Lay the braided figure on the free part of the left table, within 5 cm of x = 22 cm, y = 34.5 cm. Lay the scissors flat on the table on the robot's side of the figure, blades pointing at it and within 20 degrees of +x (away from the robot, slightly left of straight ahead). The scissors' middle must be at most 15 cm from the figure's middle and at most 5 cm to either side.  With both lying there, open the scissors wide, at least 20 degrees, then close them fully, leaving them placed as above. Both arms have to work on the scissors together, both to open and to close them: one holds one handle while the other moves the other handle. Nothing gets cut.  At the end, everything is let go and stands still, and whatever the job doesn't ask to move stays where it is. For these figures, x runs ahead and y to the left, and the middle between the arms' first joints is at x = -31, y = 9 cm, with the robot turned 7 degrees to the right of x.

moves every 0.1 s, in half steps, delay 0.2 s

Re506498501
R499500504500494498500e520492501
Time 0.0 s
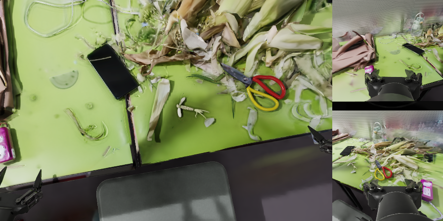C578 R598756300456556570584499554090e587738171 L408755268508556582600499491089e433715125

R499500508499486496500e546480505
R500502512499480496500e569468511
R500502514497476493500e585456513
R502506516495472493500e600442521
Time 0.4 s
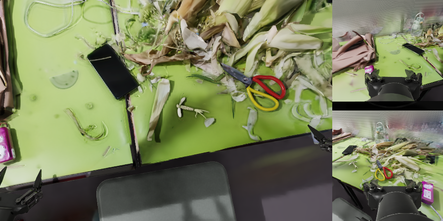C578 R598755301454556569582498557090e591737172 L408755268508556582600499491089e433715125

R499506518493468491500e611428531
R501510518491466491500e617414542
R499510520489464490500e617400556
R501514520487464492500e612390572
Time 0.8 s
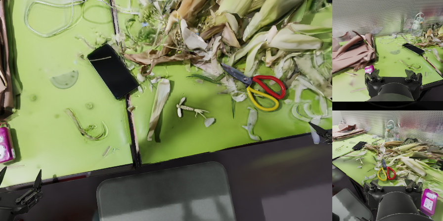C578 R597755305442559556568496574090e611724177 L408755268508556582600499491089e433715125

R500514524485464492500e604380589
R502518527483466489500e591376605
R499518532484468487500e575374619
R499520536484470487500e555376628
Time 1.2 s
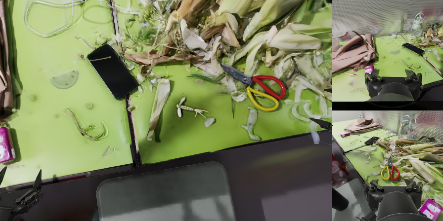C578 R596757309433564537548500588090e631703192 L408755268508556582600499491089e433715125

R496522540484472487500e535380639
R493522543486474488500e516388644
R489522547488474486500e496400643
R486524549490476486500e480414641
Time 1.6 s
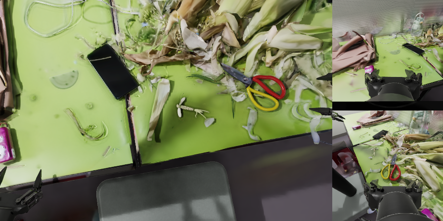C578 R595759316431570519532506594090e642683212 L408755268508556582600499491089e433715125

R478524551492478487500e467430635
R478522551494482487500e459440621
R474514553496484487500e455452608
R473516542498484490500e454464592
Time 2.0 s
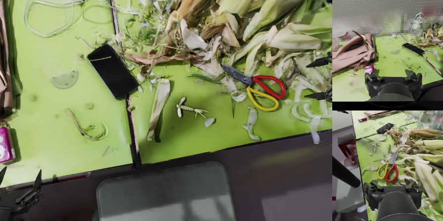C578 R591763325434575504518510598090e639666239 L408755268508556582600499491089e433715125

R474514535499486492500e458474575
R482512526499490494500e467482554
R490508515499494496500e479490533
R497506506e490496515
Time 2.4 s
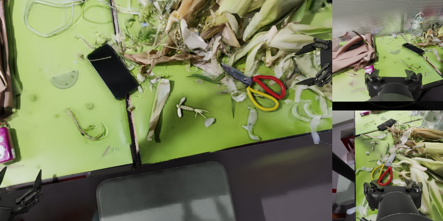C578 R586765335439579497508510599090e631658257 L408755268508556582600499491089e433715125

R500504500
hold
hold
hold
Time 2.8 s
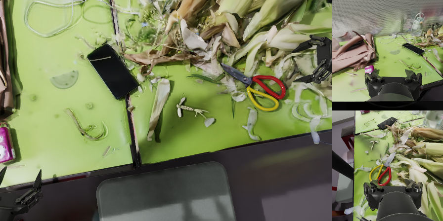C578 R585765336440580496507510599090e628657261 L408755268508556582600499491089e433715125

L518498513498510502481
L537498526497520506480
L553496538497528508486
L562496542495530507500e391484538
L546494531497522506500e404476530
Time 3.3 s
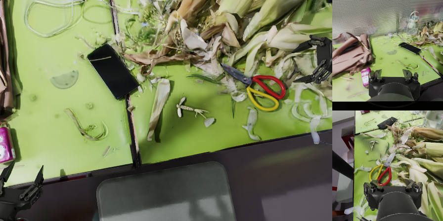C578 R585766336440580496507510599090e628657261 L412755271514558580598501482072e425714127

L546498529495524505500
L555500535495528505500
L542496533497522506500
L544498531495522505500e408468561
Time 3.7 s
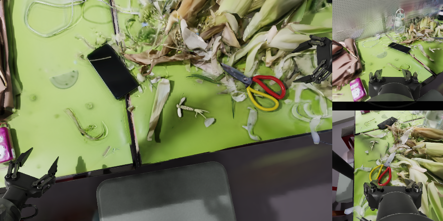C578 R585766336440580496507510599090e628657261 L423754278525561575593505464070e406711135

L553498536495528507500e386452584
L540500528497524508500
L540502528495522505500
L553502534495528507500e409440607
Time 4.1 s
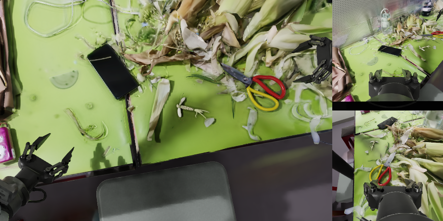C578 R585766336440580496507510599090e628657261 L432753284535564568586507450070e390707147

L538498530497522508500e419428593
L538504526495522507500
L554506533495528507500
L536502528499522508500e469470586
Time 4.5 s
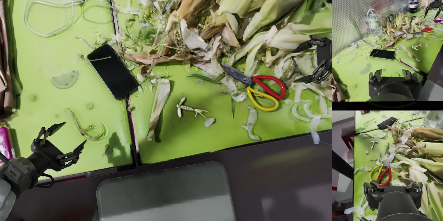C578 R585766336440580496507510599090e628657261 L440752290542568560577509436070e374697165

L540504526497522506500e495528574
L554506531495528507500
L544500529497520504500
L544500529497522506500
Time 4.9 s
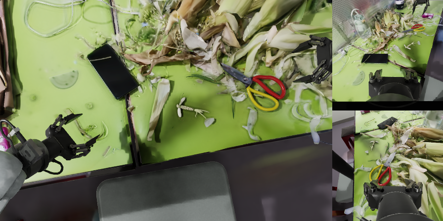C578 R585766336440580496507510599090e628657261 L451754295550572548562510422070e368694185

L554508529495528507500e493480610
L541504524497522506500
L541508522497522508500
L555512525495528507500
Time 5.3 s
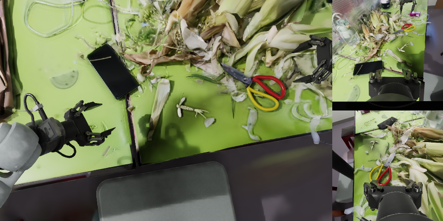C578 R585766336440580496507510599090e628657261 L461754300554575538547510412070e369699203

L545506523497520506500
L541510524495520505500e521498576
L553514524495528507500
L543508521497520506500
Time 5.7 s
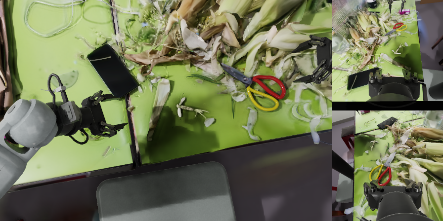C578 R585766336440580496507510599090e628657261 L471756304556578526532509406070e372700219

L542512519497520506500
L554518518495528507500
L548512517495522505500
L542514519497520508500
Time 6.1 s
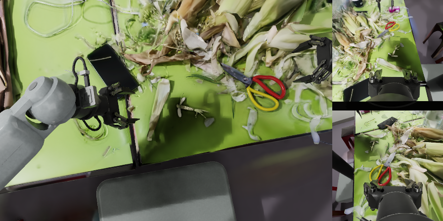C578 R585766336440580496507510599090e628657261 L481759307556581514514507401070e378700234

L552520518497526508500e549480578
L549514514495522505500e542480567
L532514515495516505500
L532514513497516506500
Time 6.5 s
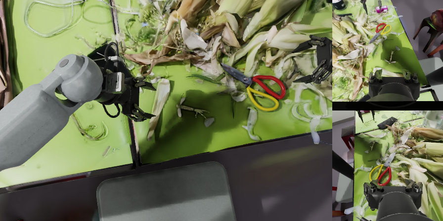C578 R585766336440580496507510599090e628657261 L491761310555584503498505400070e387699247

L535514509497516506500
L527510510497514504500
L519508509500510502500
L515508506500506502500
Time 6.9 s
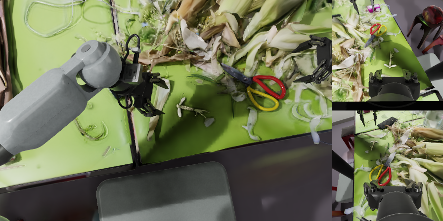C578 R585766336440580496507510599090e628657261 L498764312551586494485502401070e395697258

L512506504498506502500
L512504504498506502500e515482521
L509504505500506502500e513478520
L509504505501506504500
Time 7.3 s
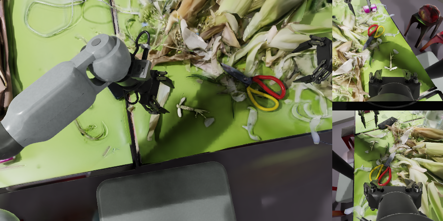C578 R585766336440580496507510599090e628657261 L502765313550586490480500402070e400696262

L511504506500504502500
L510504503500504502500
L502504502
hold
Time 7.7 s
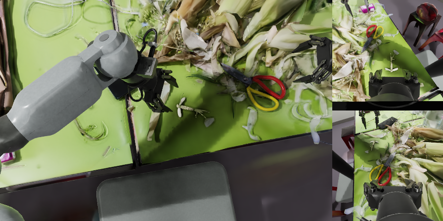C578 R585766336440580496507510599090e628657261 L504766313549587488477500403070e402694265

hold
hold
hold
R486518498500500500460 L512518498500500502460
R472538496500500500460 L525538494501498504460
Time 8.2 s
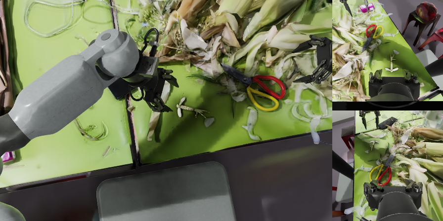C578 R585766336440580496507510599090e628657261 L504766314548587488476500403070e403694265

R459552490498498500460 L536554489501496508464
R459552490498498500466 L532556487501496508483
R469538491500498500477 L526538490501498504493
R475532492500498500488 L517534495
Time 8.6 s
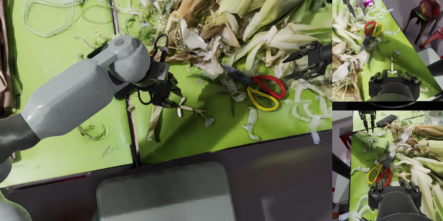C578 R580773336440580496507510599044e626659264 L509773313545589490477500403028e407697267

R477528494 L514530498500498502500
R477526494 L515530494
R481518495 L511522496
R484516496 L508518499
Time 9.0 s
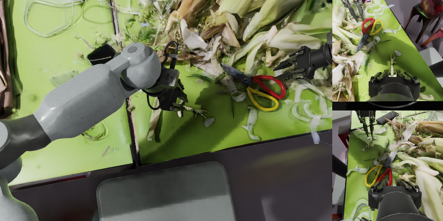C578 R576779335441580496507510599027e625660266 L512779312543590490478500403024e411699268

R486514498 L506516499e507496505
R488512498 L506514499e507494507
R490508498 L504512501
R492508499 L506510501
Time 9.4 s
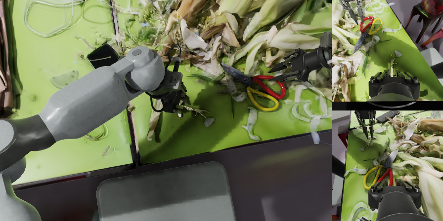C578 R573782335441580496506510599027e623661268 L514783311543590490478499402024e413701268

R490508498 L506510499
R490508498 L505510497
R490506500 L504508499
R494502499 L502506500
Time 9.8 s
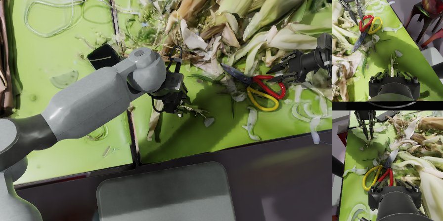C578 R572784335441580496506510599027e623662269 L515785311543590490478500402024e413701269

L502504500
hold
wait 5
R500500502500500500472 L500500500500498502476
R500500502500500500472 L500502500500498502476
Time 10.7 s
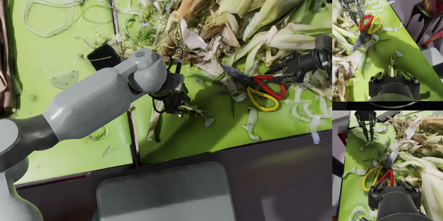C578 R571785334440580495506510599027e623662269 L515786311543590490478500402024e414701269

R500500500500500500482 L500502500500500500486
R500500500500500500488 L500500500500500500493
R500500500500500500488 L500500500500500500493
R500500500500500500488 L498500500500500500493
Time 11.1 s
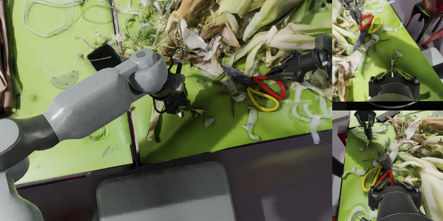C578 R571785335440580496506510599012e623662269 L516786311543590490478500402008e414701269

R500488500 L498488500
R500476500 L500474500
R496458499 L496454499
R492446499 L494442499
R484440498 L486440498
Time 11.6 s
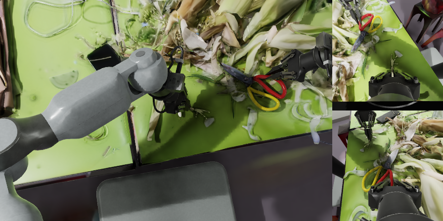C578 R571783334441580495506510599012e623661268 L515784311542590490479499402008e414700269

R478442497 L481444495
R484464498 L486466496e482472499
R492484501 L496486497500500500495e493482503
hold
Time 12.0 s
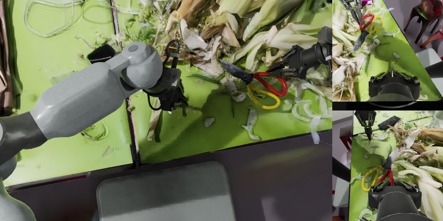C578 R568772334441580495506510599012e626657264 L512773310543590490479499402003e409695269

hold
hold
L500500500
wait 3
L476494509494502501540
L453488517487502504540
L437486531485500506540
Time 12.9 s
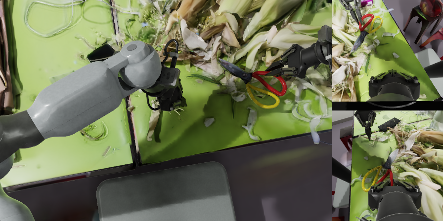C578 R567771334440580496506510599012e627657263 L512772310542590489478498402003e409693269

L441488529485500504540
L450492525488500502530
L460494520491500503518e502468510
L470494514493500503506e504466511
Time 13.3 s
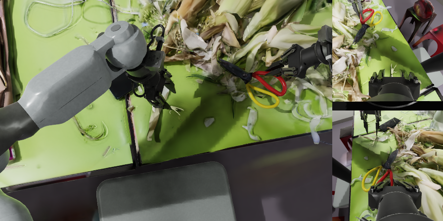C578 R567771334440580496506510599012e627657263 L501769314540589479477488404057e408688270

L472494514495502503500
L478496509493502503500
L485498508
L487498506
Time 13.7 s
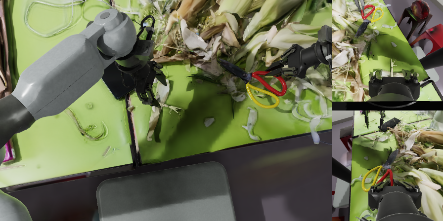C578 R567771334440580496506510599012e627657263 L495768316538589475476483404069e409683272

L487498504496500499500e503472507
L485498504e507468509
L480500511497500504500
L489500506
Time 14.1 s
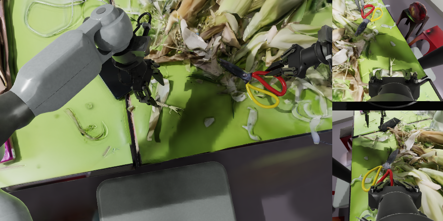C578 R567771334440580496506510599012e627657263 L494767316539588472476480405069e409681273

L495500503
hold
hold
hold
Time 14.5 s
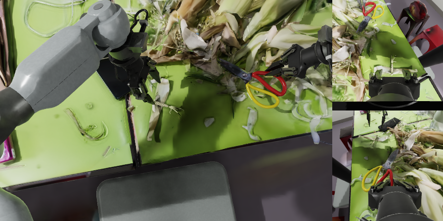C578 R567771334440580496506510599012e627657263 L491767318538588471476479405069e410679274

L507514493500502500460
L516530488500502500460
L521546483500502500465
L521546483500500500484
L514534488500500500494
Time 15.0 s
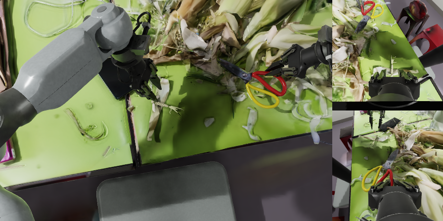C578 R567771334440580496506510599012e627657263 L493771317537588471476479405035e411680274

L512526490e511504506
L511524492e511500506
L507522493
L507516497
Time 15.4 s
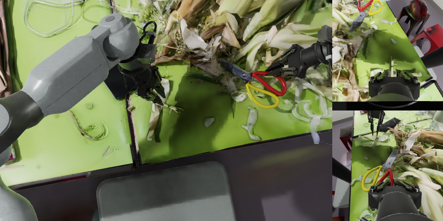C578 R567771334440580496506510599012e627656263 L496777314537588471475479405025e413683274

L507514495
L505514495
L505514495
L505514495
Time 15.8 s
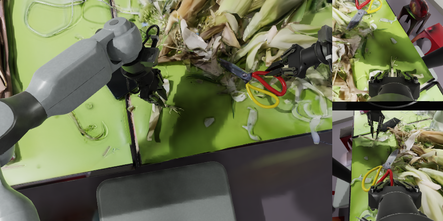C578 R567771334440580496506510599012e627656263 L497780314537588471475479405025e414684274

L507514495
L505512497
L502508498
hold
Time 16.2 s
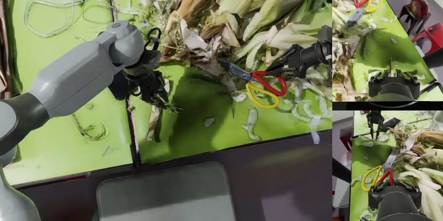C578 R567771334440580496506510599012e627656263 L498782313537588471475479405025e415685274

hold
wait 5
L500502500500500500475
L500502500500500500475
L500502500500500500485
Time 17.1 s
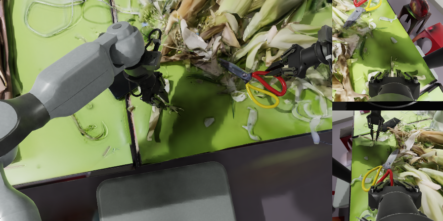C578 R567771334440580496506510599012e627656263 L498783313537588471475479405020e415686274

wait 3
L500488500
L500476500
L496458499
L492448499
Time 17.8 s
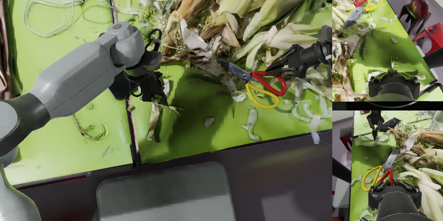C578 R567771334440580496506510599012e627656263 L499782312537588471475479405003e415685274

L484448498
L479452493
L484470496
L496486497
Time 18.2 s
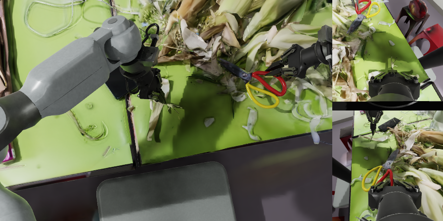C578 R567771334440580496506510599012e627656263 L496774312537588471475479405003e412681274

L503496496
L501498496
hold
hold
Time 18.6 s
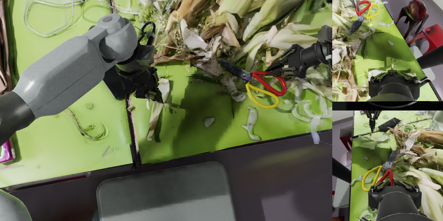C578 R567771334440580496506510599012e627656263 L495771312537588471475480405003e410679273

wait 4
R477500492500502500490 L475496502502492500498
R456500485500504500490 L451494505502484500498
R437496476500506502490 L432494508504480501498
R431496473500508502490 L430492506506480501498
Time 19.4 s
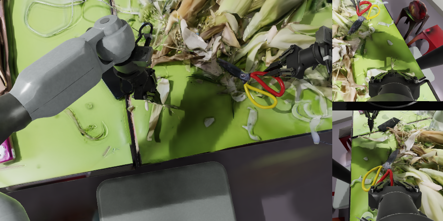C578 R565771333441580496508510599012e627656262 L492771311538588472479479404003e406679271

R428494471500506502490 L429492503506480501498
R428494471500506500490 L431494504506478501498
R425494472502506500490 L431496504506478501498
R423492472502506502490 L431496504506480501498
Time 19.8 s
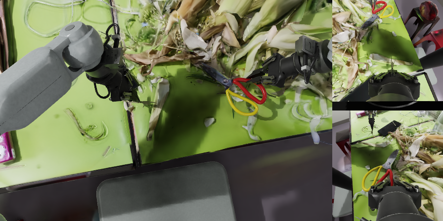C578 R552771328441581499513510599012e628656260 L477770313541589482494482402003e394677262

R450494480 L457496504504488501498
R450496480500504502490 L457498506504486501498
R440498481500508500490 L443500505506482501498
R424496468500506502490 L422502506506476501498
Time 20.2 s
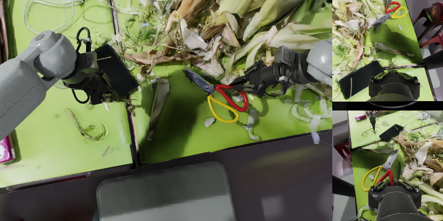C578 R541770323440580502517510598012e629655260 L466769313542590489506485401003e385676254

R451498478 L455500501504486501498e476486470
R451500476500502500490 L457502502502488500498e480486473
R441502479500506500490 L443502505504484501498
R422500466498504502490 L420504508506476503498
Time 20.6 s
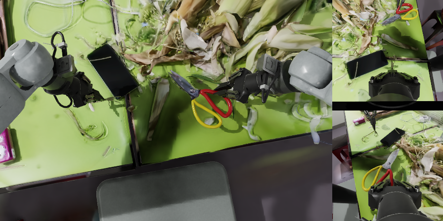C578 R530770320440580506522510597012e627655262 L454769314543590497519488403003e378675245

R451502476 L453504503504486503498
R451502476500502500490 L457502502504488501498
R441502479500506500490 L443504503506482501498
R424500466498506500490 L422506504506476501498
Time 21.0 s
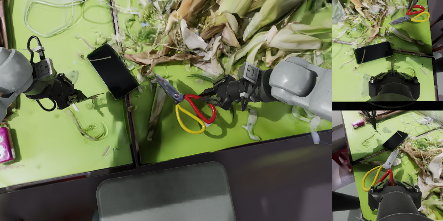C578 R519770316441580508526510596012e624655266 L443769315541591505531491405003e373674237

R449502476 L455504501502486500498
R449502474500500500490 L455502503502486500498
R441502477500506500490 L440502507504482501498
R424502466498506502490 L420504506506478503498
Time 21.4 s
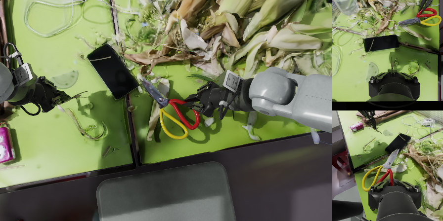C578 R509770312441580510530510595012e621655270 L432770316540591512541494409003e370674230

R448502472 L451504505504486501498
R449502474500502500490 L459506504504486501498
R439502476500506500490 L451510505504484501498e491492476
R420502466500504502490 L437512502504480503498e490492470
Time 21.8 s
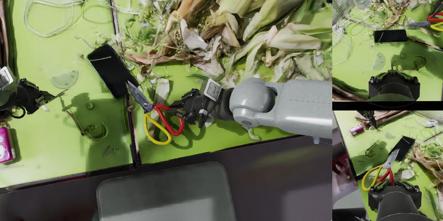C578 R497770309442580513535510593012e614656277 L420770317538591520553497415003e367674223

R447502474 L457508504504488503498
R448502472500502500490 L477508503502492500498
R439504476500506500490 L486512502
R420502466498504502490 L479516503502494500498
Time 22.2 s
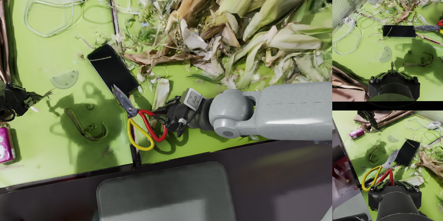C578 R487771305442580515538510592012e607658283 L411772317535590525561499421003e366673219

R447502474 L484510502
R447502476500502500490 L490510500
R439502478500506500490 L491508503
R420502466500504502490 L490512502e501490508
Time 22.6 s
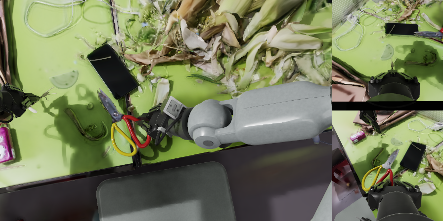C578 R476771301443580518543510590012e596661291 L409774317534590527563499423003e366674218

R447502478 L494508501e501488508
R447502476500502500490 L493508503
R439502478500508500490 L493508505
R420502468500506502490 L491512503
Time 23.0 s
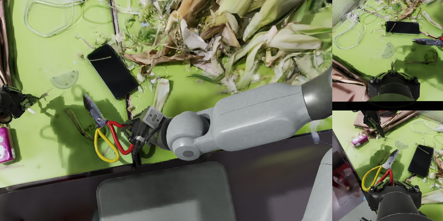C578 R465771297444580520546510588012e585664296 L408776317534590527564499423003e366673219

R447502474 L494510501
R447502476500502500490 L496512501
R438504480500508500490 L496512501
R420504469500506502490 L494516501
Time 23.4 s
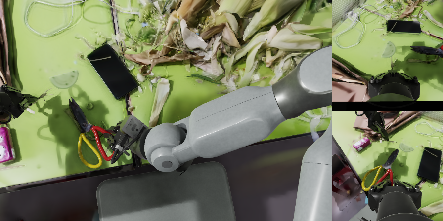C578 R454772293445580523550510586012e572668299 L407777317534590527564499423003e366673219

R447504476 L496510501
R451514478498502502490 L496514501
R451524486500506500490e452550499 L496516501e502494510
R454522485e460554496 L496516499e502492510
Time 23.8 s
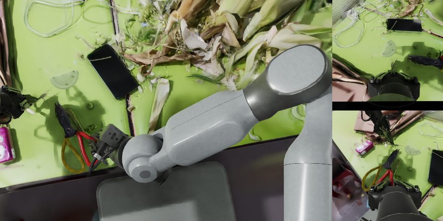C578 R443773289445580525553510584012e560672301 L406779317534590527564499423003e366674220

R466526485 L496512501
R475528494 L495510503
R479528495 L495512503
R484520496e495542493 L496510501
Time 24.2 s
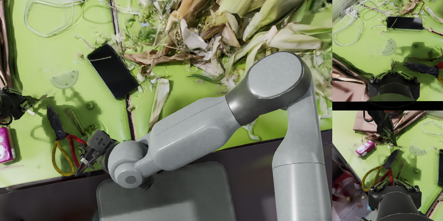C578 R437776287446580526555510583012e554679301 L406781317534590527564499423003e366673221

R488518496e503544492 L498510502
R492518499 L500508502
R494516501 L498508502
R494512501 L498508502
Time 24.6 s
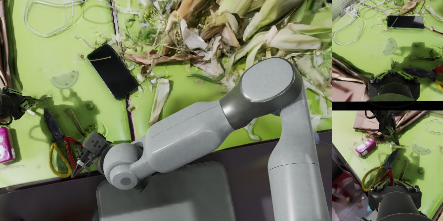C578 R433781287446580526554510583012e552686299 L405783317534590527564499423003e367673221

R492510497e505534493 L498508502
R494510499e507538491 L500508500
R494512499 L498506502
R498512502 L498506502
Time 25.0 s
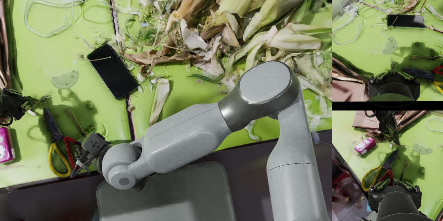C578 R432783287446580526554509584012e552689299 L405784317534590527564499423003e367674222

R498506502 L498504502
R496502497e503514496 L500504500
Re503514496
hold
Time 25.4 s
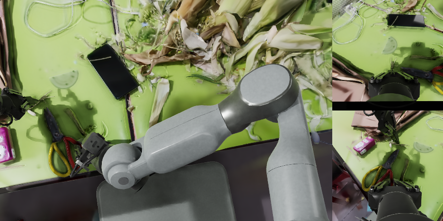C578 R432784287446580526555510583012e553692298 L405784317534590527564499423003e367674222

R501502504
R501502504
hold
hold
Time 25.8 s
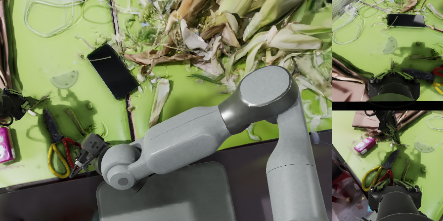C578 R432785286446580526555510583012e553694297 L405785317534590527563499423003e367674222

hold
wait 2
L500500500500500500522
L500500500500500500522
L500500500500500500517
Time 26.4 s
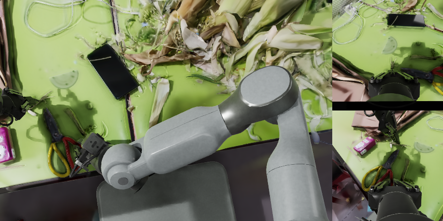C578 R432785287446580526555510583012e553694297 L405785317534590527563500423004e367674222

L500500500500500500505
hold
hold
hold
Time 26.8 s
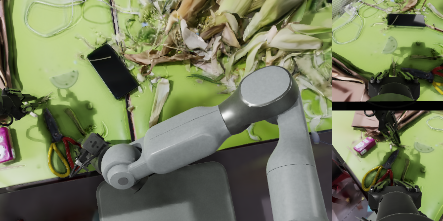C578 R432785287446580526555510583012e553694297 L405785317534590527564500423023e367674222

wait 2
L500498500
L500494500
L496476499
L492456497
L486436484502504500500
L486426470502508498500
L491440450503510496500
L500460437503510496500
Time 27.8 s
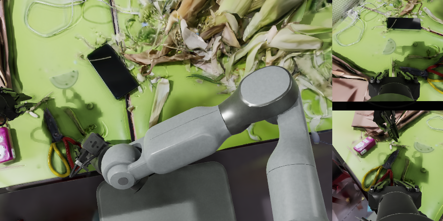C578 R432785287446580526555510583012e553694297 L403778316534590527562500422023e366671218

L504474434501510496500
L510482435501510496500
L513488431503510496500
L513492429503510496500
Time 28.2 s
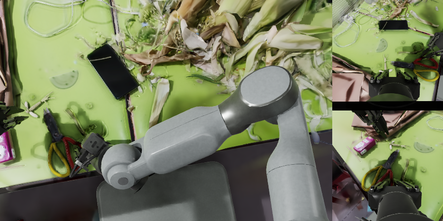C578 R432785287446580526555510583012e553694297 L401769305538589526557499418023e363669205

L517492430501510496500
L521492430501510496500
L521494430503510496500
L525496431503510496500
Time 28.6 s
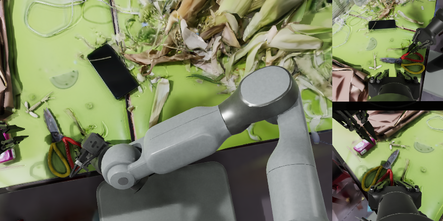C578 R432785287446580526555510583012e553694297 L404767289541588524551499414023e363670190

L531496430501510496500
L533498432501510496500
L529500440501508496500
L526500447500506498500
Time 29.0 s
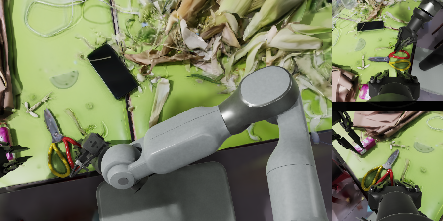C578 R432785287446580526555510583012e553694297 L407766277544587522546500411023e365670179

L523498457500506498500e509486469
L520498465500506498500e508482477
L512500474
L506500485
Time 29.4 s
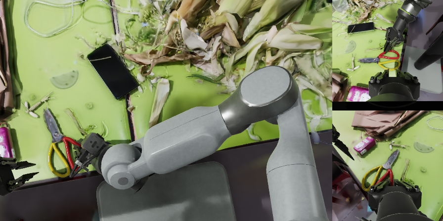C578 R432785287446580526555510583012e553694297 L412766266547586520541499409023e367670170

L506498489502502498500
L506498489
L506500485
L506500487500502500500
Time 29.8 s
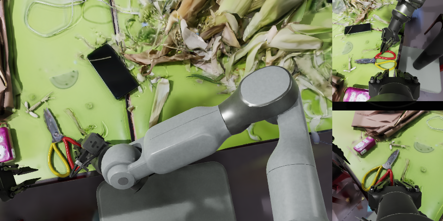C578 R432785287446580526555510583012e553694297 L414766263548585520540499408023e368668168

L506500487
L506500487500504500500
L506500487
L503500492
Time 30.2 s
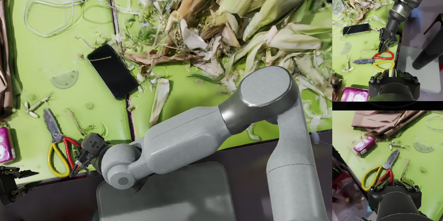C578 R432785287446580526555510583012e553694297 L415766261548585520539500408023e368668166

L503500496
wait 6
L512518502
L523538506
L535550507
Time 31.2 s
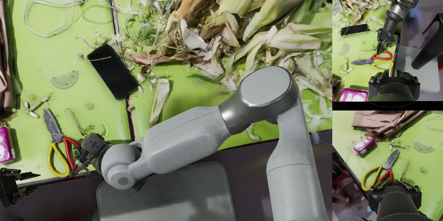C578 R432785287446580526555510583012e553694297 L416767260548585520538500407023e368668166

L533550509
L525536506
L517530505
L513528506500500500500
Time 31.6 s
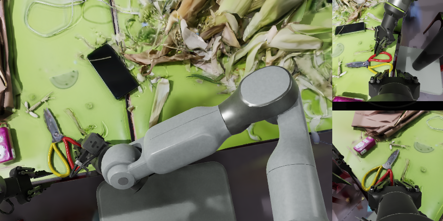C578 R432785287446580526555510583012e553694297 L422775261549585520537500407023e366668172

L513526506
L509520505
L507516505
L505514505
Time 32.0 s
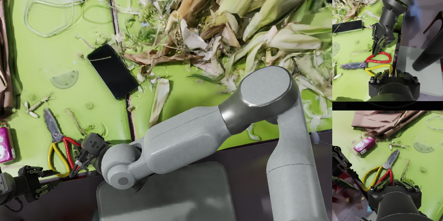C578 R432785287446580526555510583012e553694297 L425780262549585519537500407023e365669177

L505512505
L505510505
L505512505
L505512507
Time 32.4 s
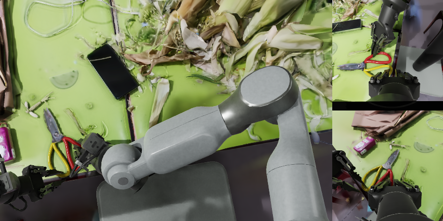C578 R432785287446580526555510583012e553694297 L426783263549585519537500407023e364670180

L503508505
L499504504
hold
hold
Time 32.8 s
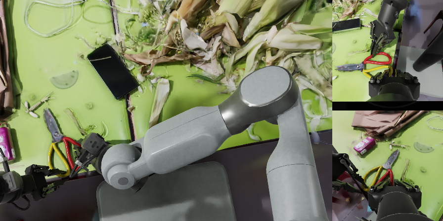C578 R432785287446580526555510583012e553694297 L427784263549585519537499407023e364670182

hold
hold
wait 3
L500500500500502500476
L500500500500502500476
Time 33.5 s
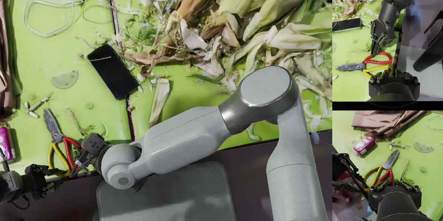C578 R432785287446580526555510583012e553694297 L427785263549585519537500407023e364670182

L500500498500500500486
L502500498500500500488
L502500498500500500488
L502500498498500500488
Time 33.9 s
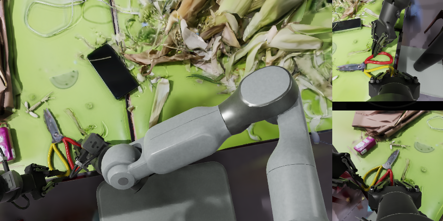C578 R432785286446580526555510583012e553694297 L427785264549585520537500407012e364670183

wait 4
L492500497500508500490
L487500494500514500490
L477500494500522500490
L468500495500530500490
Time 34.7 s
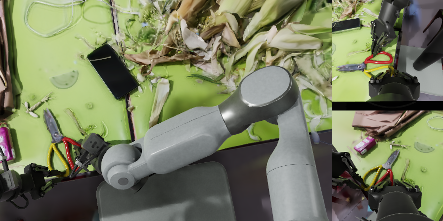C578 R432785286446580526555510583012e553694297 L427785264549585518535500406012e364670183

L468500497500530498490
L472500500500524500490
L476500500500518500490
L484500502500512500490
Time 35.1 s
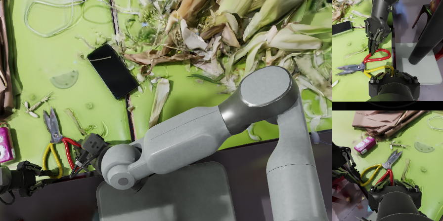C578 R432785286446580526555510583012e553694297 L421785262552585509517500401012e364671186

L486500502500510500490
L486500502500510500490
L483500504500512500490
L483500504500512500490
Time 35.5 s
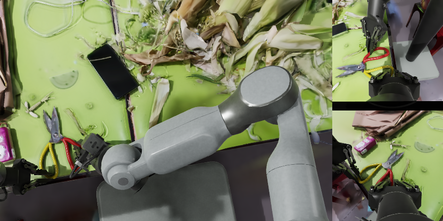C578 R432785286446580526555510583012e553694297 L418785262553585503507500400012e363671188

L488500502500506500490
L490500502500504500490
L490500502502508500490
L491500503
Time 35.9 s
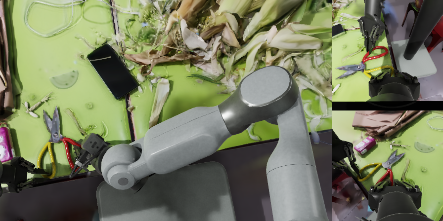C578 R432785286446580526555510583012e553694297 L416785262553585499499499400012e363672191

L496500501
hold
hold
L506500501500492502490
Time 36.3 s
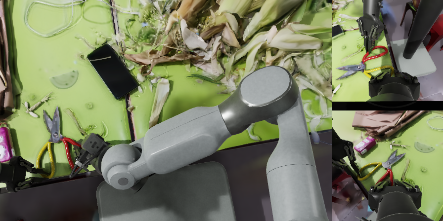C578 R432785286446580526555510583012e553694297 L415785263553585498496500400012e363672191

L514500500500484502490
L529500498500472500490
L539500496500464498490
L539500498500464500490
L535502499500470500490
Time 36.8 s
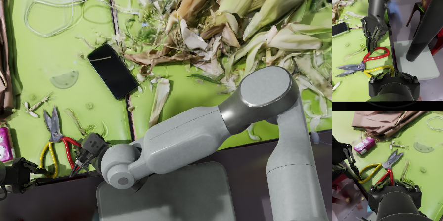C578 R432785287446580526555510583012e553694297 L419785263552585505511500401012e363671188

L529502498500478500490
L525500498500482500490
L520500499500484500490
L516500498500488498490
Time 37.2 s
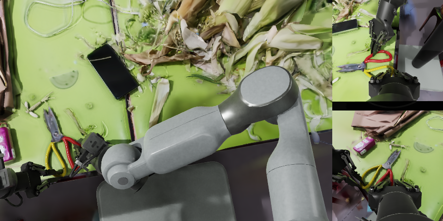C578 R432785287446580526555510583012e553694297 L425785264550585516530500405012e364670184

L516500500500488498490
L514500500498490500490
L514500500498490500490
L514502500500490500490
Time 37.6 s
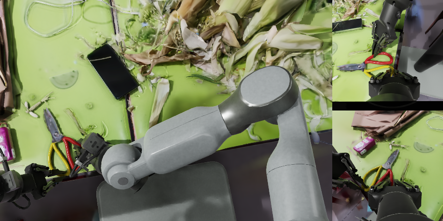C578 R432785287446580526555510583012e553694297 L427785264548585521539500408012e364670182

L510502500500494500490
L507500497
L505500497
L505500497
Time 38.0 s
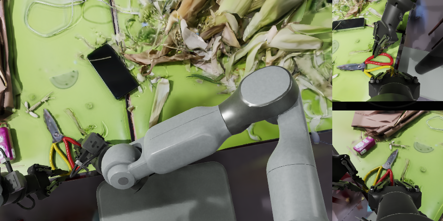C578 R432785287446580526555510583012e553694297 L429785265547585523544500410012e364670182

L504500499
L504500499
L504500499
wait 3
L502500498500500500514
L500500500500500500512
L500498500500500498510
L495496505
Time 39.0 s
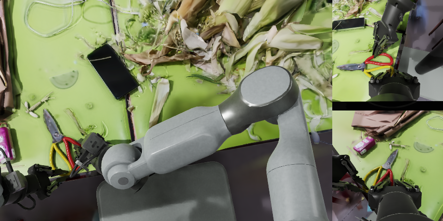C578 R432785287446580526555510583012e553694297 L429785264547585523544500410017e364670182

L495496507
L497496506
L497498506
L497498506
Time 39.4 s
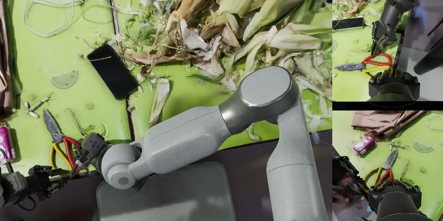C578 R432785287446580526555510583012e553694297 L430785264548585522544499410023e364670182

L497498506
L497498506
L497498504
hold
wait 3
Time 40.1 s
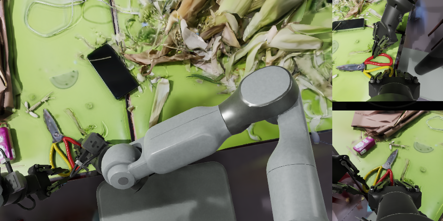C578 R432785287446580526555510583012e553694297 L430784264548585523544499410023e364670182

R500498500500502500514 L498498500
R500498500500502500512 L496496499
R500498498500500500510 L494490497
Re511520494 L494486497
R500498500e513524492 L492480497
R502496498 L491476495
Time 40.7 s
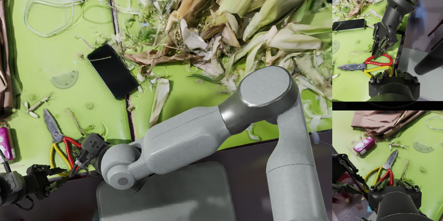C578 R432785287446580526555510583023e553694297 L429783264548585523544499410023e364670180

R502496498 L489472494
R502494500 L489470494
R506484501 L488466496
R508474499e521512495 L486466496
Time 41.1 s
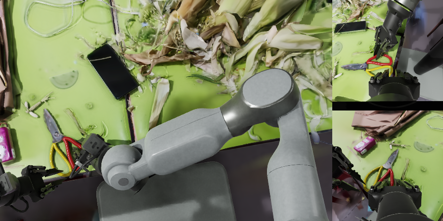C578 R432784286446580526555510583023e554697296 L427779263548585523544499410023e365669177

R514454498e529504498 L486464496
R522444491 L487464494
R519448493 L490472497
R512458500 L492482497
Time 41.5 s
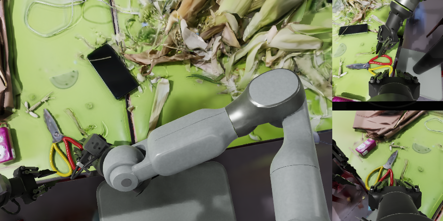C578 R434780285446580526555510583023e557697296 L425772262548585523544499410023e367668171

R510470502 L494488497
R508476501 L494490497
R506480503 L496492497
R504482503 L496496497
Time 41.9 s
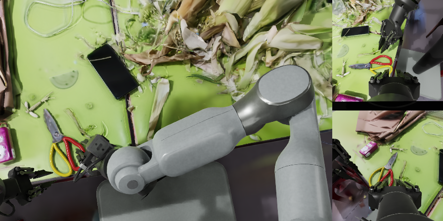C578 R437772283446580526555511583023e560694297 L423767261548585523544499410023e368668167

R503484505e511510496 L498496498
R504486503e513512496 L498496500
R504488503 L496496499
R504488501 L496496497
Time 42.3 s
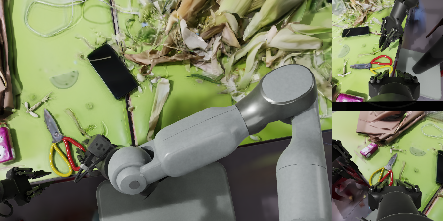C578 R438770283446580526555510583023e561693297 L423766261548585523544500410023e368668166

R504490503 L496498497
R501492504
R501494506
R499494504
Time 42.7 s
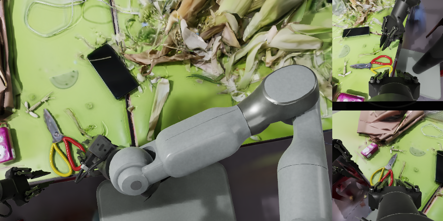C578 R439768283446580526555511583023e562694297 L423765261548585523544500410023e369668165

R499494504
hold
hold
hold
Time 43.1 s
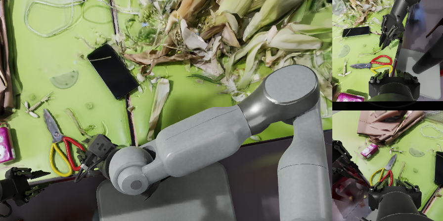C578 R439768283446580526555510583023e562694297 L423765261548585523544499410023e369668165

hold
hold
hold
hold
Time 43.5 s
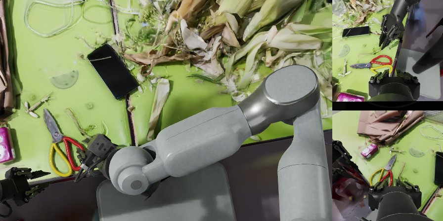C578 R439768283446580526555510583023e562694297 L423765261548585523544499410023e369668165

hold
hold
hold
hold
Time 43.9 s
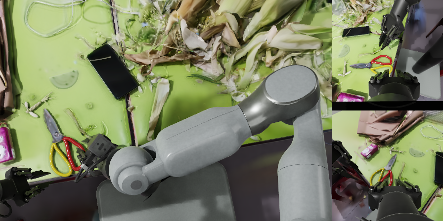C578 R439768283446580526555510583023e562694297 L423765261548585523544499410023e369668165

hold
hold
hold
hold
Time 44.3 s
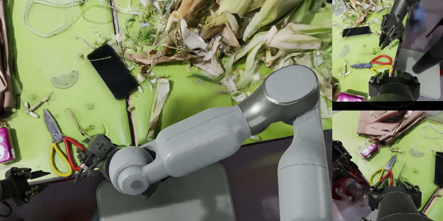C578 R439768283446580526555510583023e562694297 L423765261548585523544499410023e369668165

done
